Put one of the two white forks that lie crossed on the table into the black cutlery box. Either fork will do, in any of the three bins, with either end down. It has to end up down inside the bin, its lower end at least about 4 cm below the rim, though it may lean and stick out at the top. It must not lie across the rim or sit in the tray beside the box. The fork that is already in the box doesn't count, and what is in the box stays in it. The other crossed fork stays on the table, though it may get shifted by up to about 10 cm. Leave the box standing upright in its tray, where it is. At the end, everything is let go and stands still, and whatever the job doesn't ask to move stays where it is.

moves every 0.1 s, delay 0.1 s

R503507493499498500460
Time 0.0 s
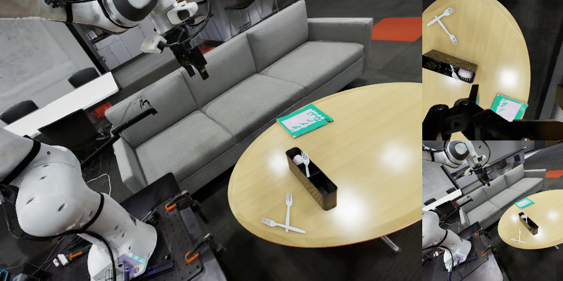C537 R471566420510599500443506582088e388475330

R506514487498496500460
R513529474496491500460
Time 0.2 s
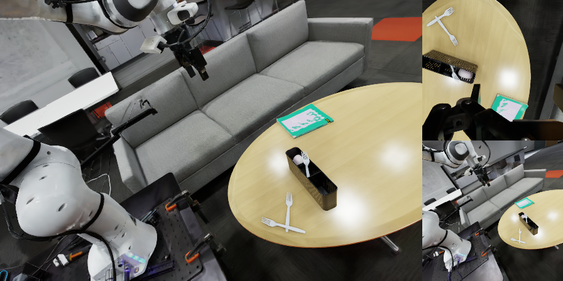C537 R471567419510600499443506582080e388475330

R520540464495486499464
R526552455492480499473
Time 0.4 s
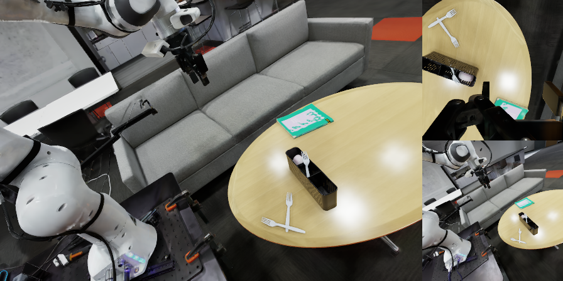C537 R472571416509600498440507579060e389475330

R528559450490475499483
R527561450488471499493
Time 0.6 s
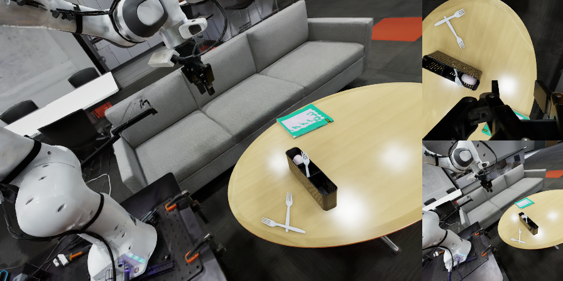C537 R475579410509599495433510573042e390475330

R526561452488469499500
R524560455487467499500
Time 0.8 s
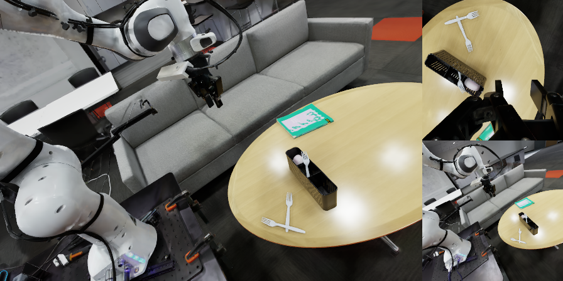C537 R479588402510599490423514563038e393476331

R524559457487466499500
R523558460487465499500
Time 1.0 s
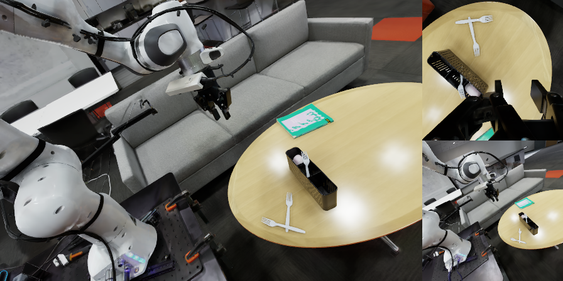C537 R482597395512598485414518549039e397476333

R523558461487465500500
R522558463487464500500
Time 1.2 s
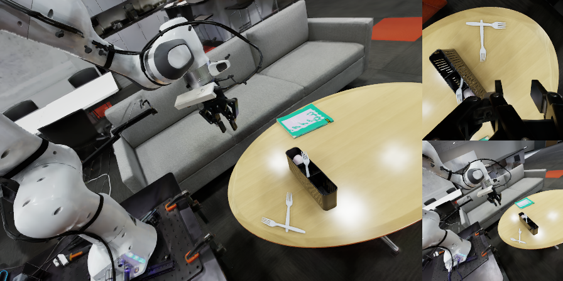C537 R484606389516597480408521532039e401477335

R521559464486464500500
R521560466486464501500
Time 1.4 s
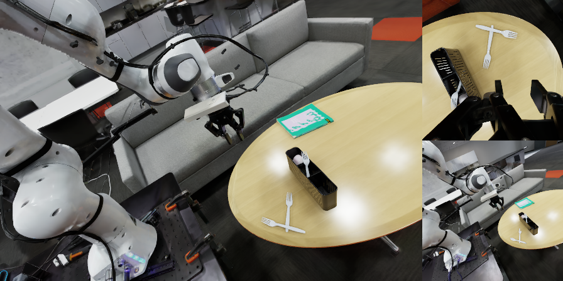C537 R487614383520595476404523514039e406478337

R520560468487464501500
R520561470487465502500
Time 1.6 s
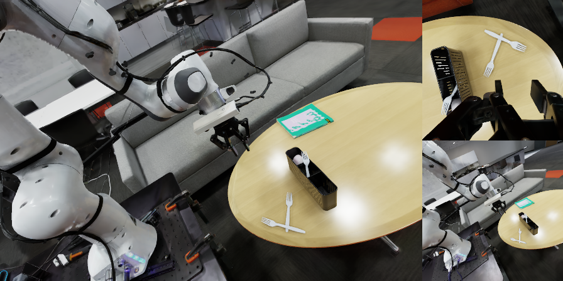C537 R490623378524593473403524495039e413480339

R520562471487465502500
R520564472487465501500
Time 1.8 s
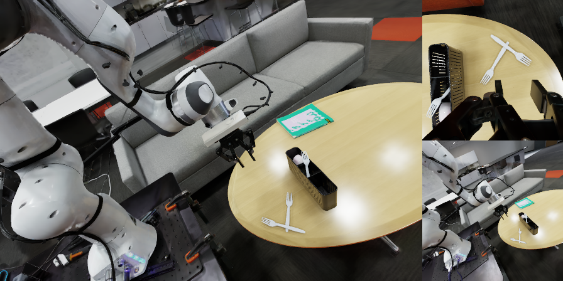C537 R492632372529591470406522476039e420482341

R522565475487466501500
R522568477488467501500
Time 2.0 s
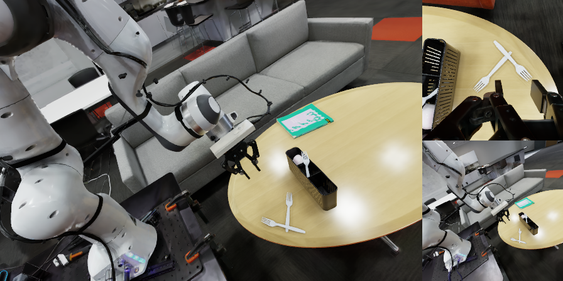C537 R493640367534589469412518457039e427486344

R522570480488468501500
R521574482488468500500
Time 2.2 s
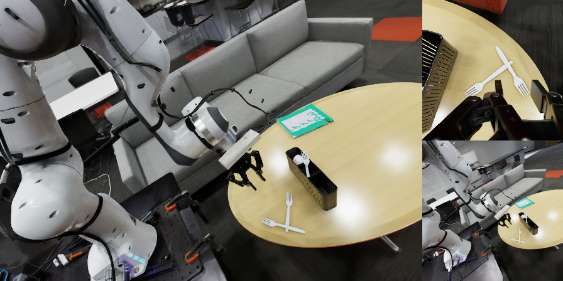C537 R496649362538587469420514441039e434491346

R520578484489469500500
R519581486489471500500
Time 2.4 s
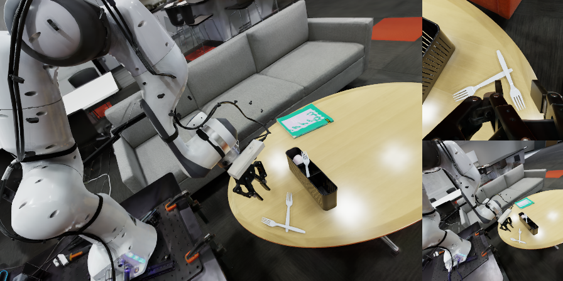C537 R497659358543585470431509428039e442498350

R520583486490473500500
R518578490492480499500
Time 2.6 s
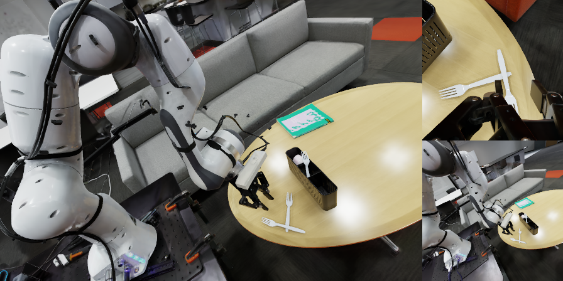C537 R499670355547584472443504418039e449507353

R516573493495486499500
R513560497498493499500
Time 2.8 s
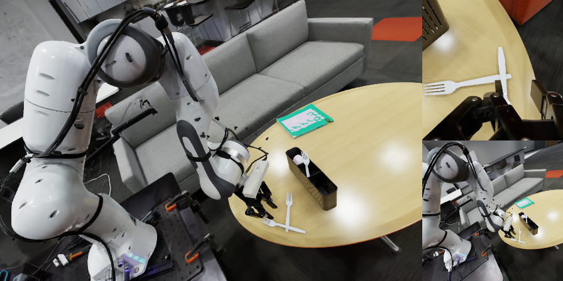C537 R500681353549583473452500412039e454516356

R512548501500496499500
R510530503
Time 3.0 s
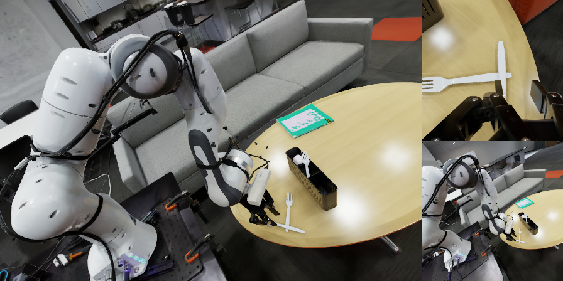C537 R501690351550582473455498411039e458524358

R509516504
R508506504
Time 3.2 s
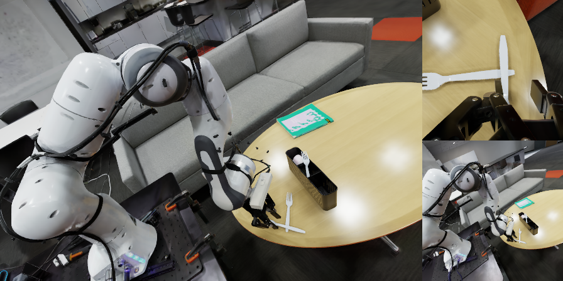C537 R501694352550582473456498410039e460529359

R508501503
R507499503
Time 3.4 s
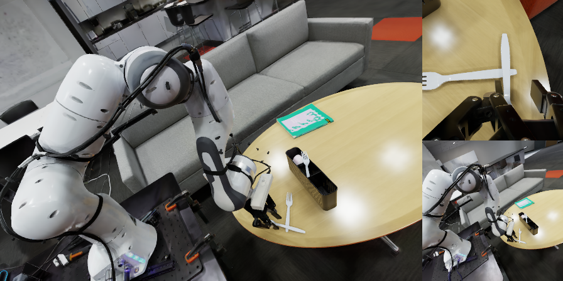C537 R502695352550582473456498410039e460530359

R505500501
R502500500
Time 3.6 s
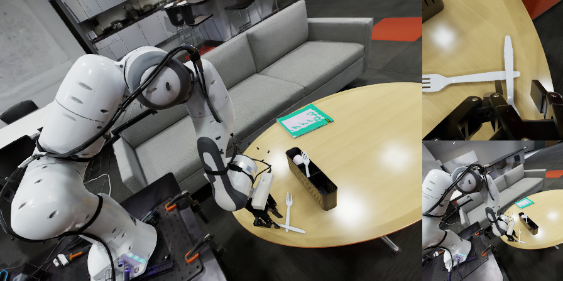C537 R503695352551582474456499410039e460530358

hold
hold
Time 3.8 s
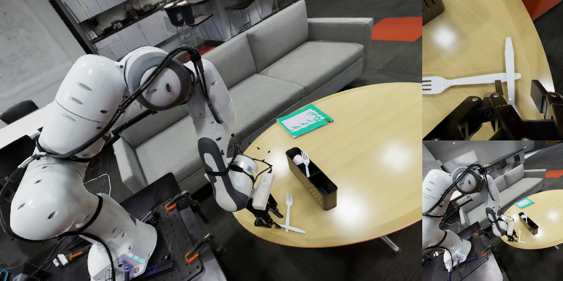C537 R503695352551582475456500410039e461530358

hold
hold
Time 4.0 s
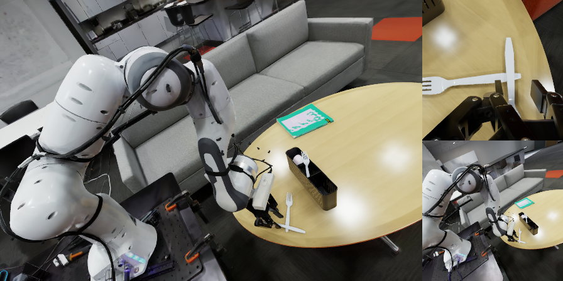C537 R503695352551582475456500410039e461530357

hold
hold
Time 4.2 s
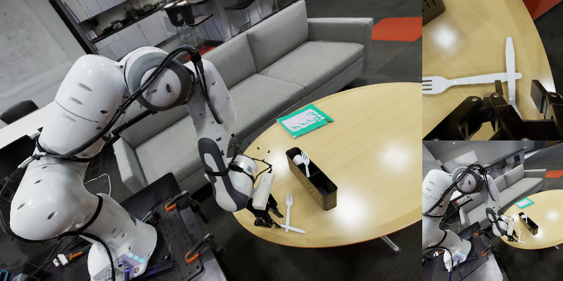C537 R503695353551582475456500410039e461530357

hold
R499503500
R499506500
R500511501
R501514502
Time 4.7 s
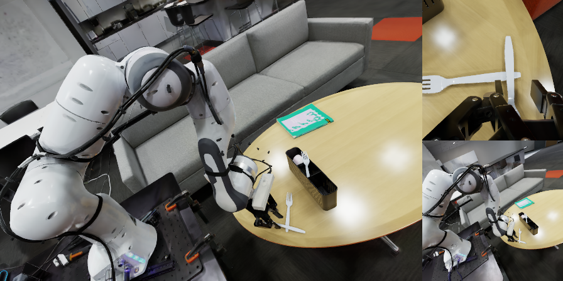C537 R503696352551582474456500410039e461531358

R502516503
R502516503
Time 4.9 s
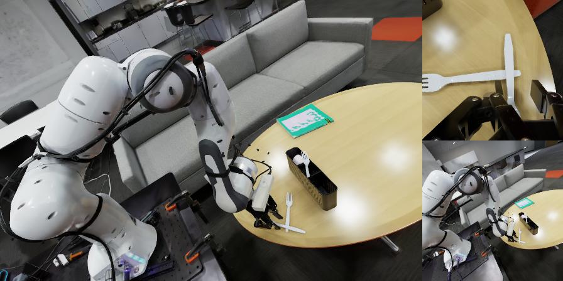C537 R503698352551582474456499410039e461532358

R502514502
R503511502
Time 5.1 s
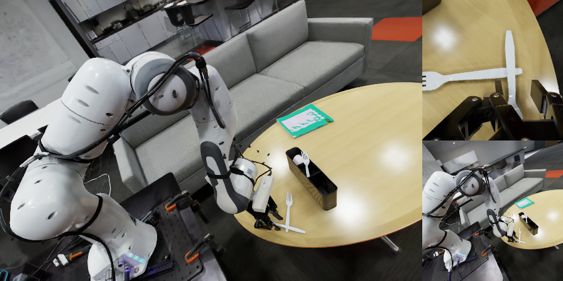C537 R502700352551582474456499410039e462534358

R503508502
R503505502
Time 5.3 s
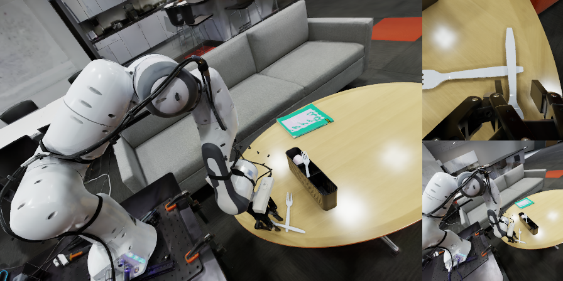C537 R502701352551582474456499410039e462535358

R503503502
R502502501
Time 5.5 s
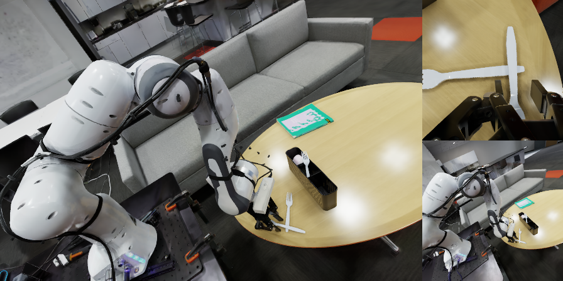C537 R503702353551582474456499410039e462536358

R502502501
R502501501
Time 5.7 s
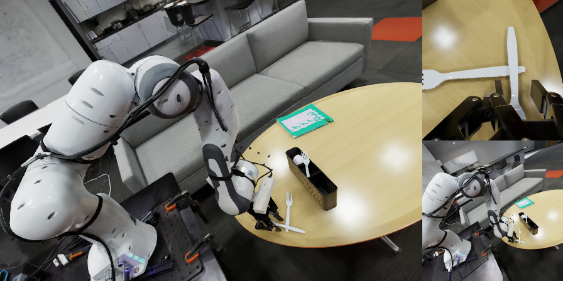C537 R503702353552582474456500410039e462536358

hold
hold
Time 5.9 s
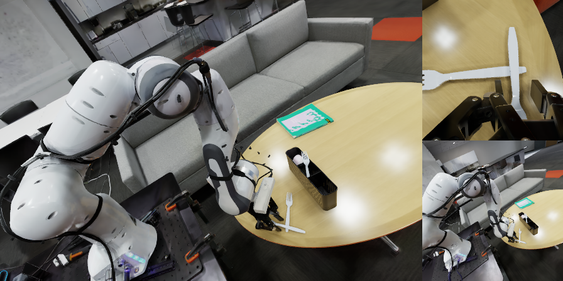C537 R503702353552582474456500410039e462536358

hold
hold
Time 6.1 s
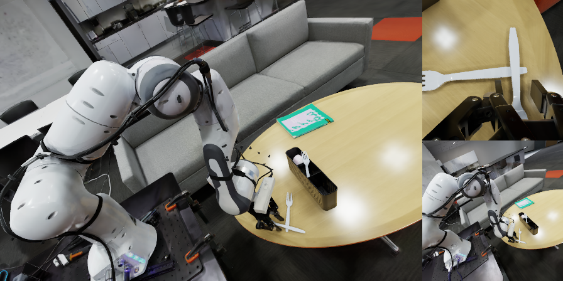C537 R503702353552582475456500410039e462536358

hold
R499500500500500500461
R499501500500500500461
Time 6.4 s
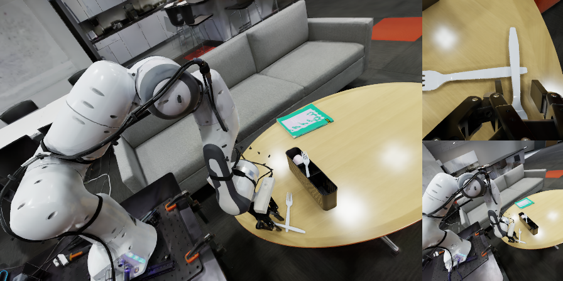C537 R503702353552582475456500410037e462536359

R499501500500500500464
R499500500500500500474
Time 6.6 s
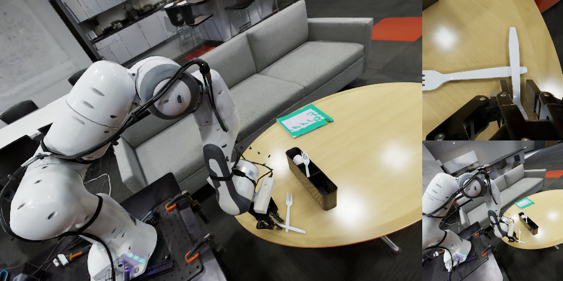C537 R503702353552582475456500410021e462536359

R500500500500500500483
R500500500500500500491
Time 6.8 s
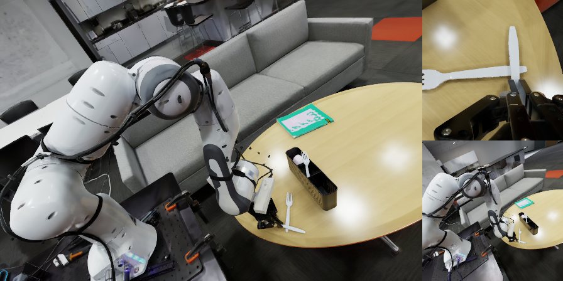C537 R503702353552582475456500410008e462536359

R500491500500500500492
R501482500500500500492
R501465500501501502492
R502449501502502503492
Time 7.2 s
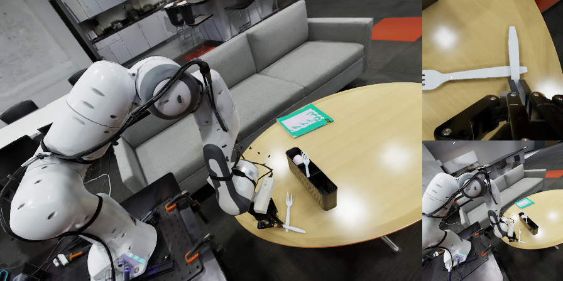C537 R503702353552582475456500410008e462536358

R503429501504506509492
R505414501506510513492
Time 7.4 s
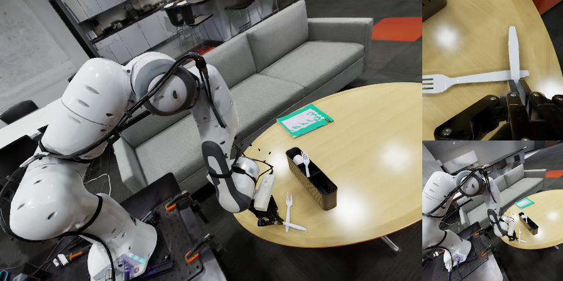C537 R504697354551583476455501411008e461532357

R508411502508513517492
R506427503508510514492
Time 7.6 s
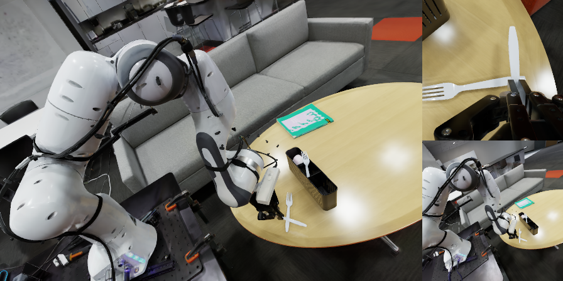C537 R506687355544587475450500413008e459523355

R503440505508509513492
R500454505508508512492
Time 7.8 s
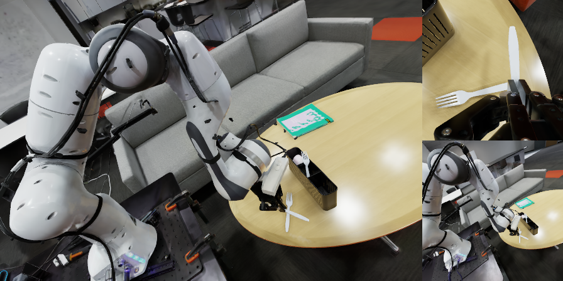C537 R509677355536590477445501416008e456515352

R501461508509510514492
R503464508510509513492
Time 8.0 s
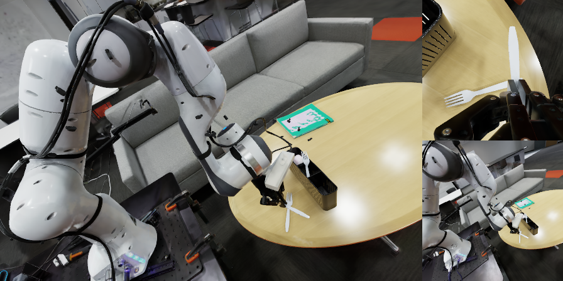C537 R511670356528594478439500420008e454510348

R508459509513511515492e491470441
R507462505511509513492
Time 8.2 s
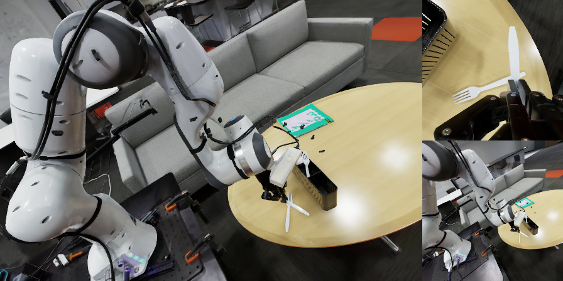C537 R512668358522596482436500423008e453508344

R513458506514511515492
R517457510517514518492
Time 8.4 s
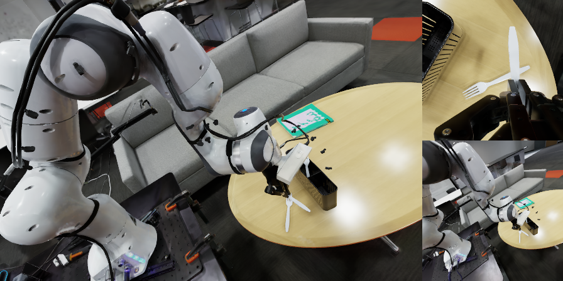C537 R515663359515598487431501428008e453505335

R523460517521517520492
R531463522524518521492
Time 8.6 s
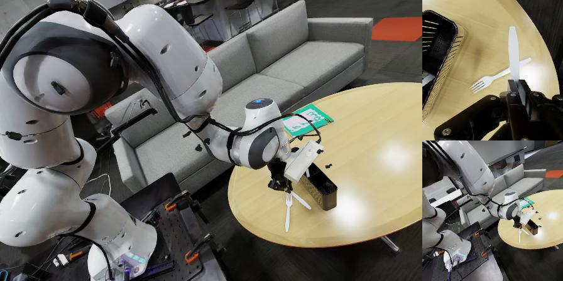C537 R518657360506600495425501434008e452503326

R537472526526519520492
R541482532529519519492
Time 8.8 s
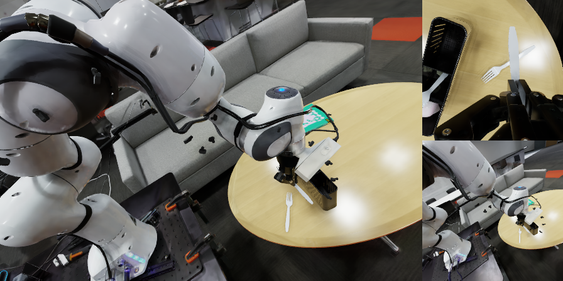C537 R523650361497600505418500442008e452504318

R545495537531519517492
R547503539532519516492
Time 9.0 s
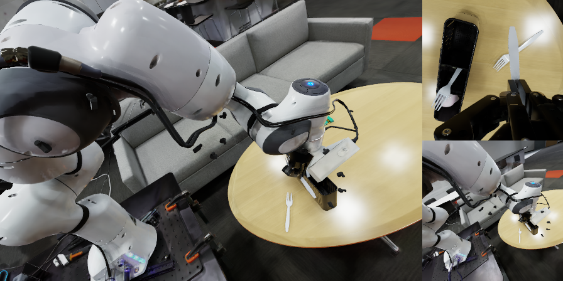C537 R529645364490598518412500452008e454507312

R545510538530516513492
R543514537527514511492
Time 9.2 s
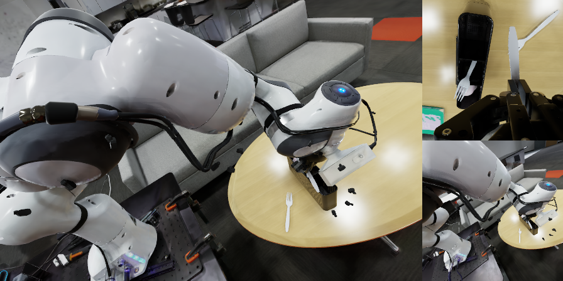C537 R536645367487594532408501461008e457514306

R535517534522510508492
R528517531517506506492
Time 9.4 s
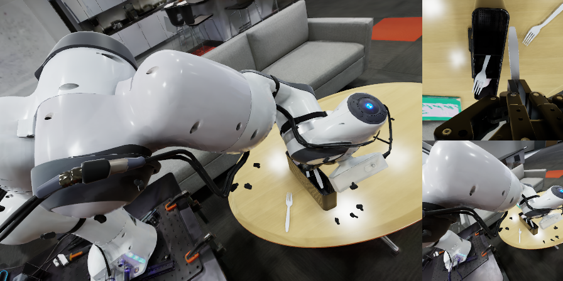C537 R542647370486589544405501469008e461522303

R517512526512502504492
R508505521508500503492
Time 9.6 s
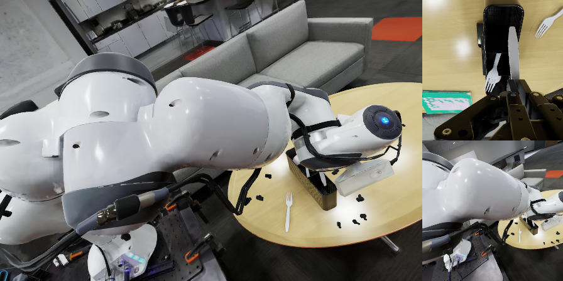C537 R546650373487585550404500474008e463528301

R502500517505498502492
R499497514504498502492
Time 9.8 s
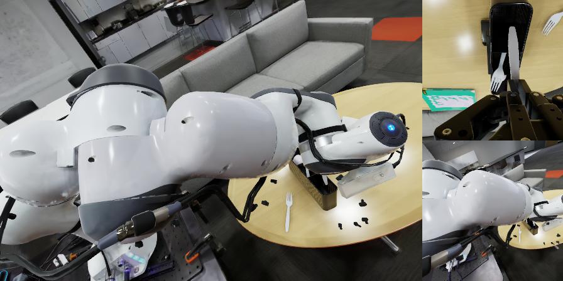C537 R548651374487584553403500475008e465532301

R497497513503497502492
R496498512503497502492
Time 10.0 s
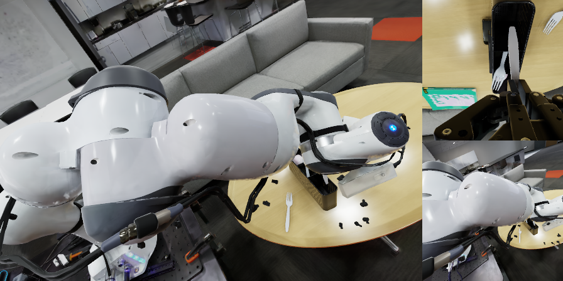C537 R548650375486583554403500475008e465532301

R497500511502498501492
R498502507
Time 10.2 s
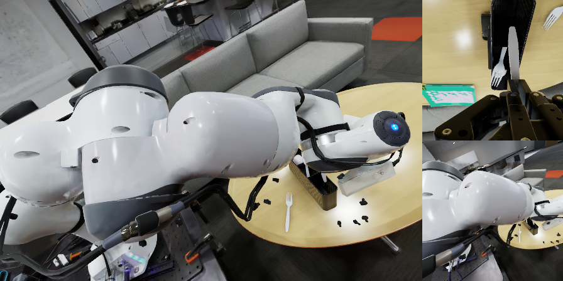C537 R548650376485582555403500474008e465532301

R499503502
R500503498
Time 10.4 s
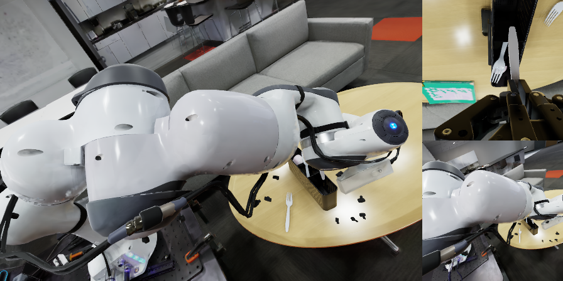C537 R548650378484582556404500473008e465532302

R501502496
R501501497
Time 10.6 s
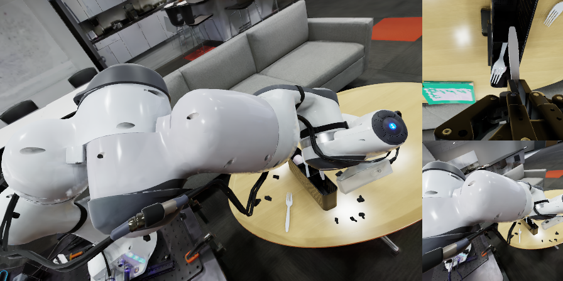C537 R548650378484582555404500473008e465532303

hold
hold
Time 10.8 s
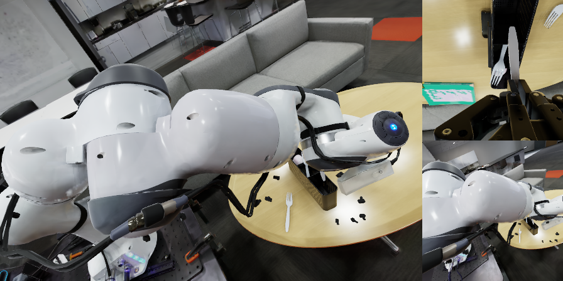C537 R548651377484582555404500473008e466532303

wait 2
R498506500
R498512500
R498525499
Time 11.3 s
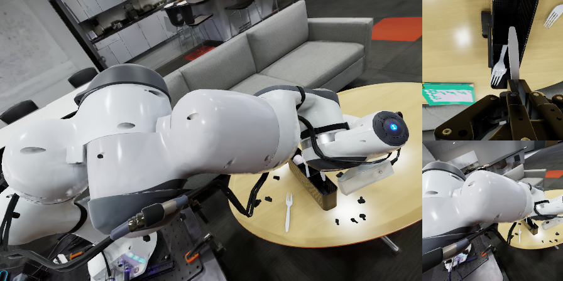C537 R548651377484582555404500473008e466533303

R500537497
R503545497
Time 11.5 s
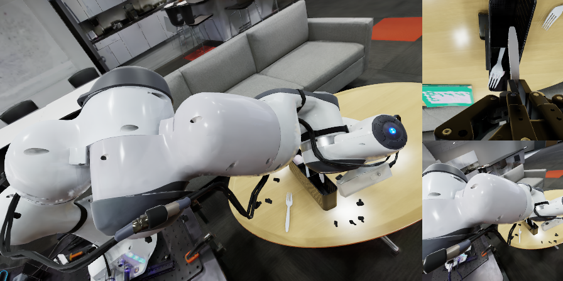C537 R546655377483582555404498472008e466535303

R506550496
R508548497
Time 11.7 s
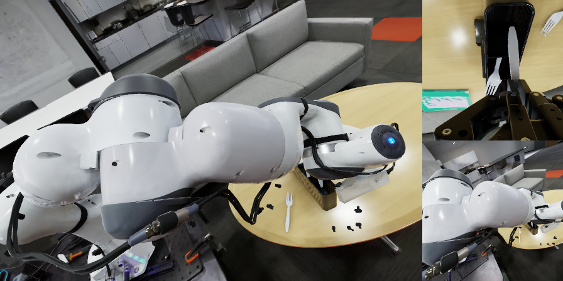C537 R546660376482581555404498472008e467538303

R509545497
R510538497499500497492
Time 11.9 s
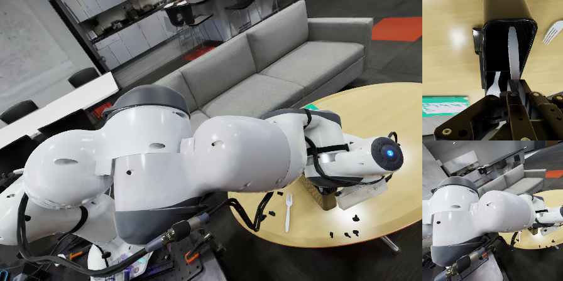C537 R545668375482581556404497473008e469544304

R510533497499500497492
R510526497498500496492
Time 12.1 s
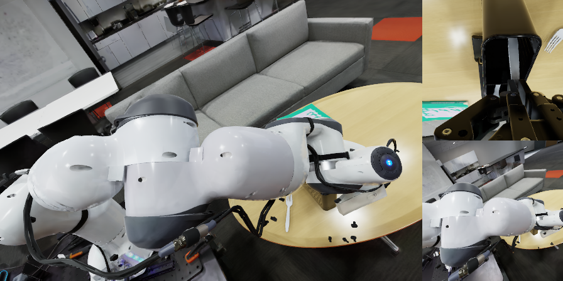C537 R546672375482581556404497473008e469547304

R509522497498500497492
R508515497498500497492
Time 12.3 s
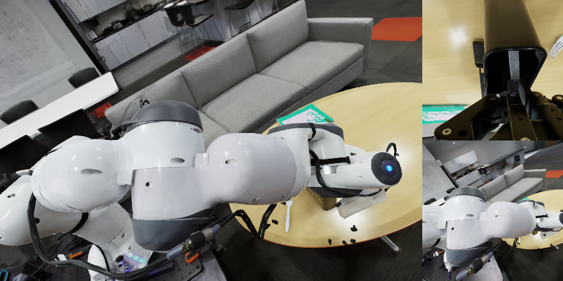C537 R546675375482580557404497473008e470550305

R508510498498500497492
R507507498498500497492
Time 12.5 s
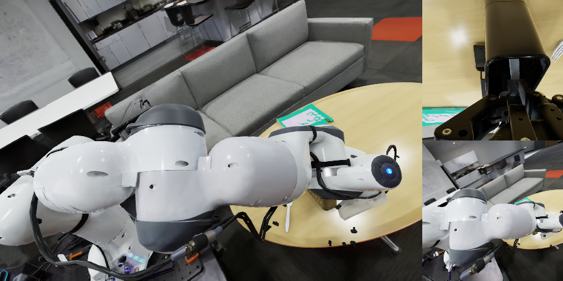C537 R547677375482580557404498473008e470551305

R506505498498500497492
R505505498498500497492
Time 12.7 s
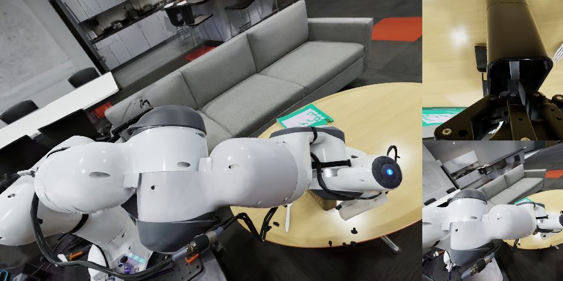C537 R547677375482580557404498473008e470552305

R504504498498500497492
R503504498
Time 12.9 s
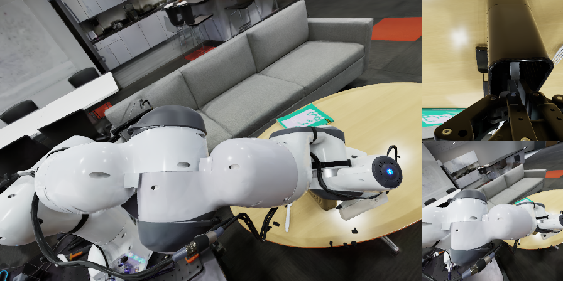C537 R547677375483581556404499473008e470552305

R502503500
hold
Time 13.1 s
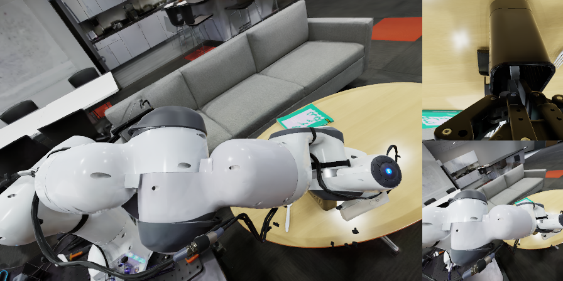C537 R548678374484582555404500472008e470552305

hold
R500498501
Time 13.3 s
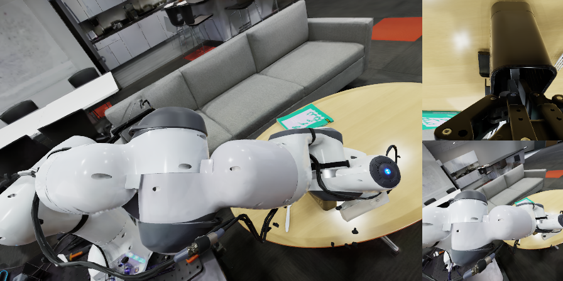C537 R548679374484582555404500472008e470553305

R499497501
R499498500
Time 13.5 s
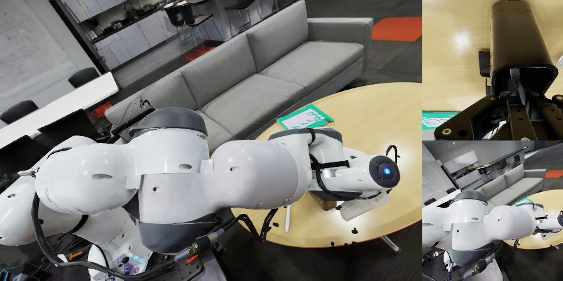C537 R548679375485582555404500473008e470553305

R499498499
R499499499
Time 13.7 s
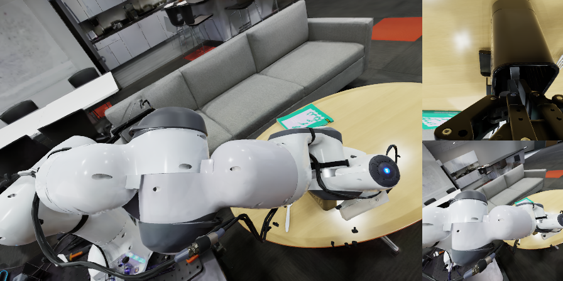C537 R548678375485582555404500473008e470553305

R499499499
R498499499
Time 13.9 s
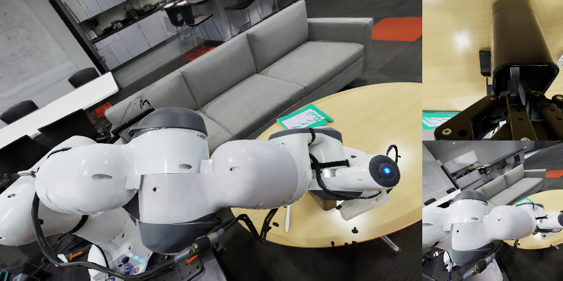C537 R548678375485582555404500473008e470553305

R498499499
R498499500
hold
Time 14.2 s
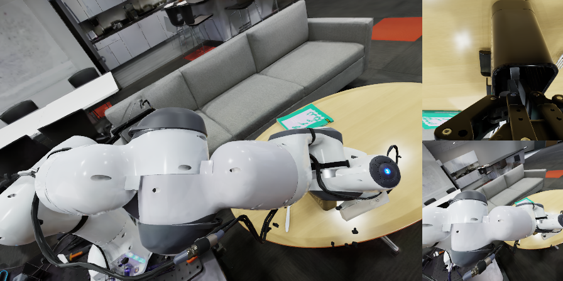C537 R548678374485582555404500473008e470553305

hold
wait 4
R500499499499500500521
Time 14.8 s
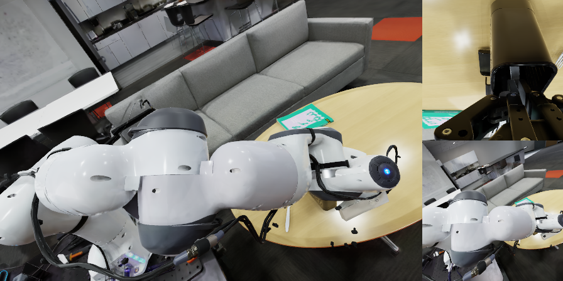C537 R548678375485582556404500473008e470553305

R500499499499500500521
R500499499499500500520
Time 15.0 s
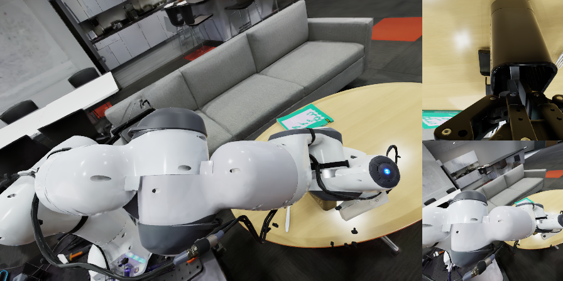C537 R548678375485582556404500473013e470553305

R500498499500500500511
R500491498
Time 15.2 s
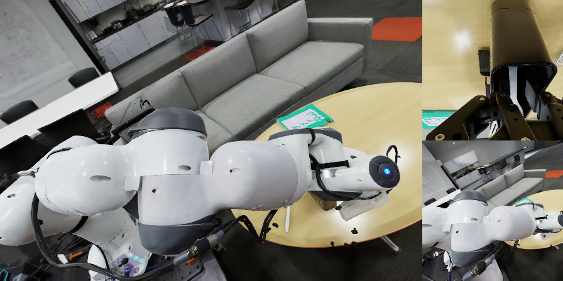C537 R548678375485582556404500473027e470553305

R501484496
R502469493
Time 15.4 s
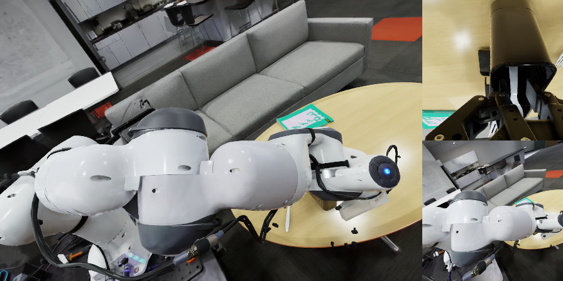C537 R548678374485582555404500473028e470552305

R502456490
R501442487
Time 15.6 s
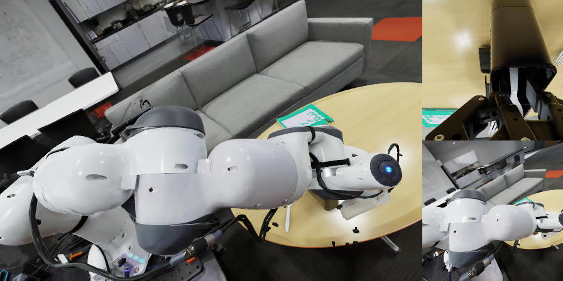C537 R549675374486582556404501474028e469550304

R499434485
R496439486
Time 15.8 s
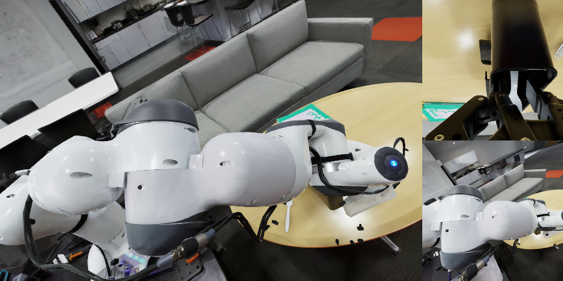C537 R551668372487582556403502474028e468546302

R494448488499498503500
R492468493500498503500
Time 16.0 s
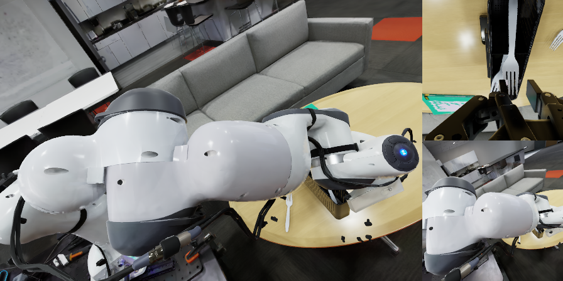C537 R552659370487582555403502474029e467540300

R491484497500499503500
R492494501
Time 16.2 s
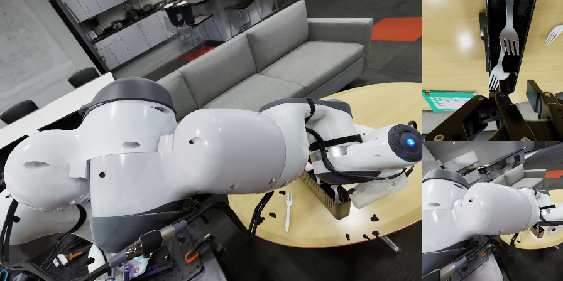C537 R552653368486583554404502473029e465536299

R493498502502500503500
R495498502
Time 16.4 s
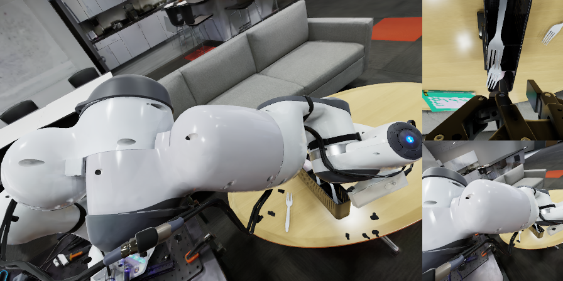C537 R551653368486583554404501473029e465535299

R497497501
R498497501
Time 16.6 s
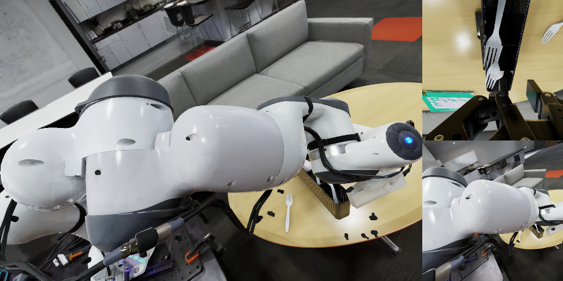C537 R550653368485583554404500473029e465535299

R499497501
R500497501
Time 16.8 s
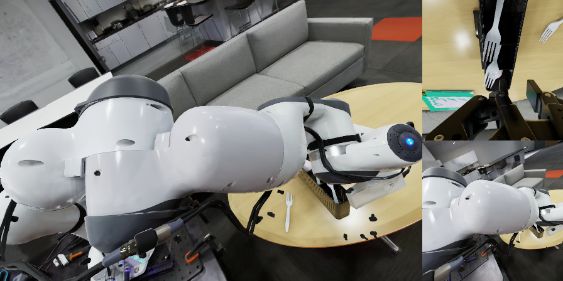C537 R550653368484582555404499473029e465535299

R501498501
R502498500
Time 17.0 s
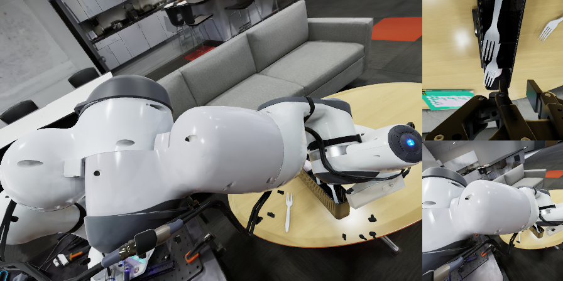C537 R549653369484582555403499474029e465535299

R502499500
hold
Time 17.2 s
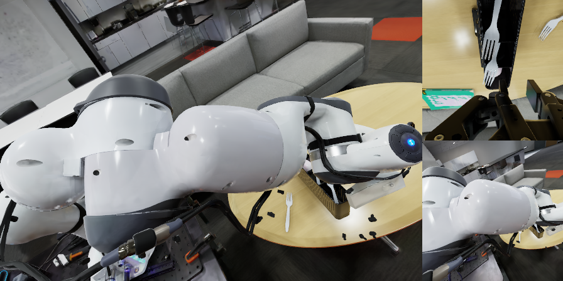C537 R549652369484582555404499474029e465535299

hold
hold
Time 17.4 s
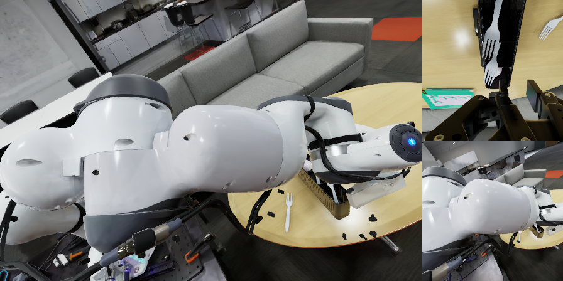C537 R550652369484582556404499473029e465534299

hold
hold
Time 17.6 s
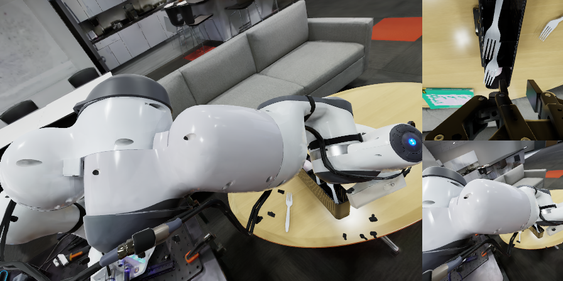C537 R550652369484582556404499473029e465534299

hold
hold
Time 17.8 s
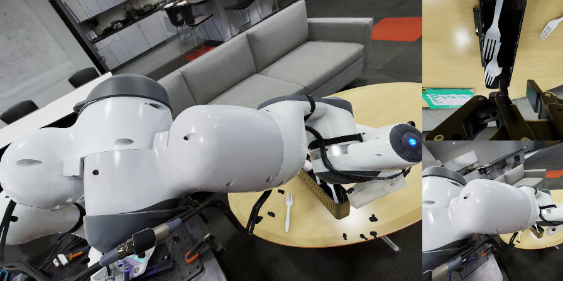C537 R550652369484582556404500473029e465534299

hold
hold
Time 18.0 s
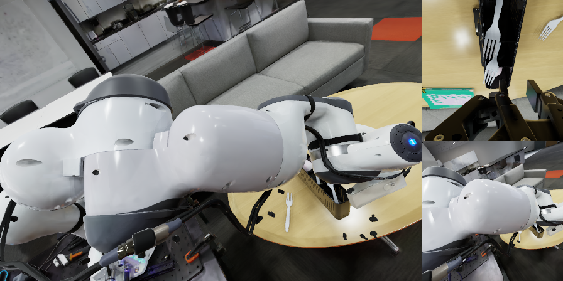C537 R550652369484582556404500473029e465534299

hold
hold
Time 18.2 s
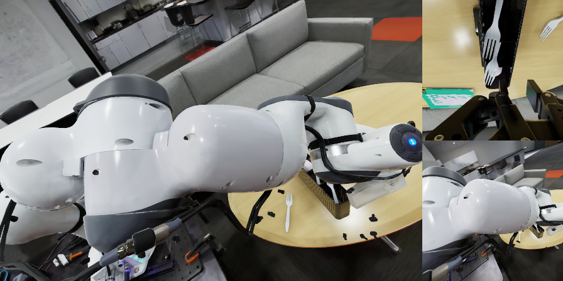C537 R550652369484582556404500473029e465534299

hold
hold
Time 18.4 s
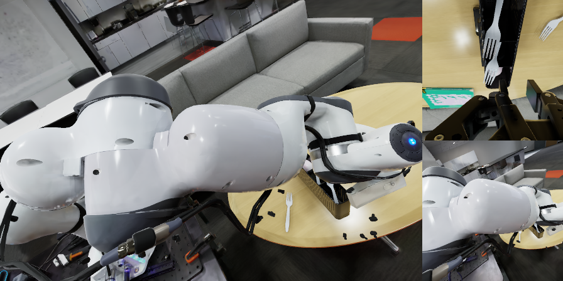C537 R550652369484582556404500473029e465534299

hold
hold
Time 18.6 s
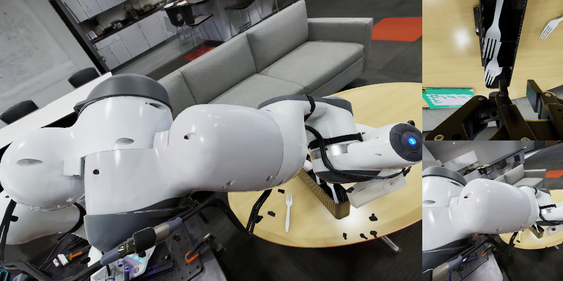C537 R550652369484582555404500473029e465534299

hold
hold
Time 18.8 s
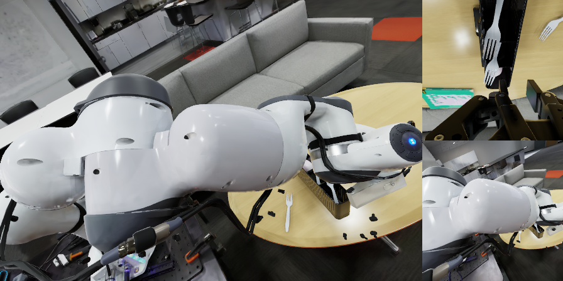C537 R550652369484582555404500473029e465534299

done
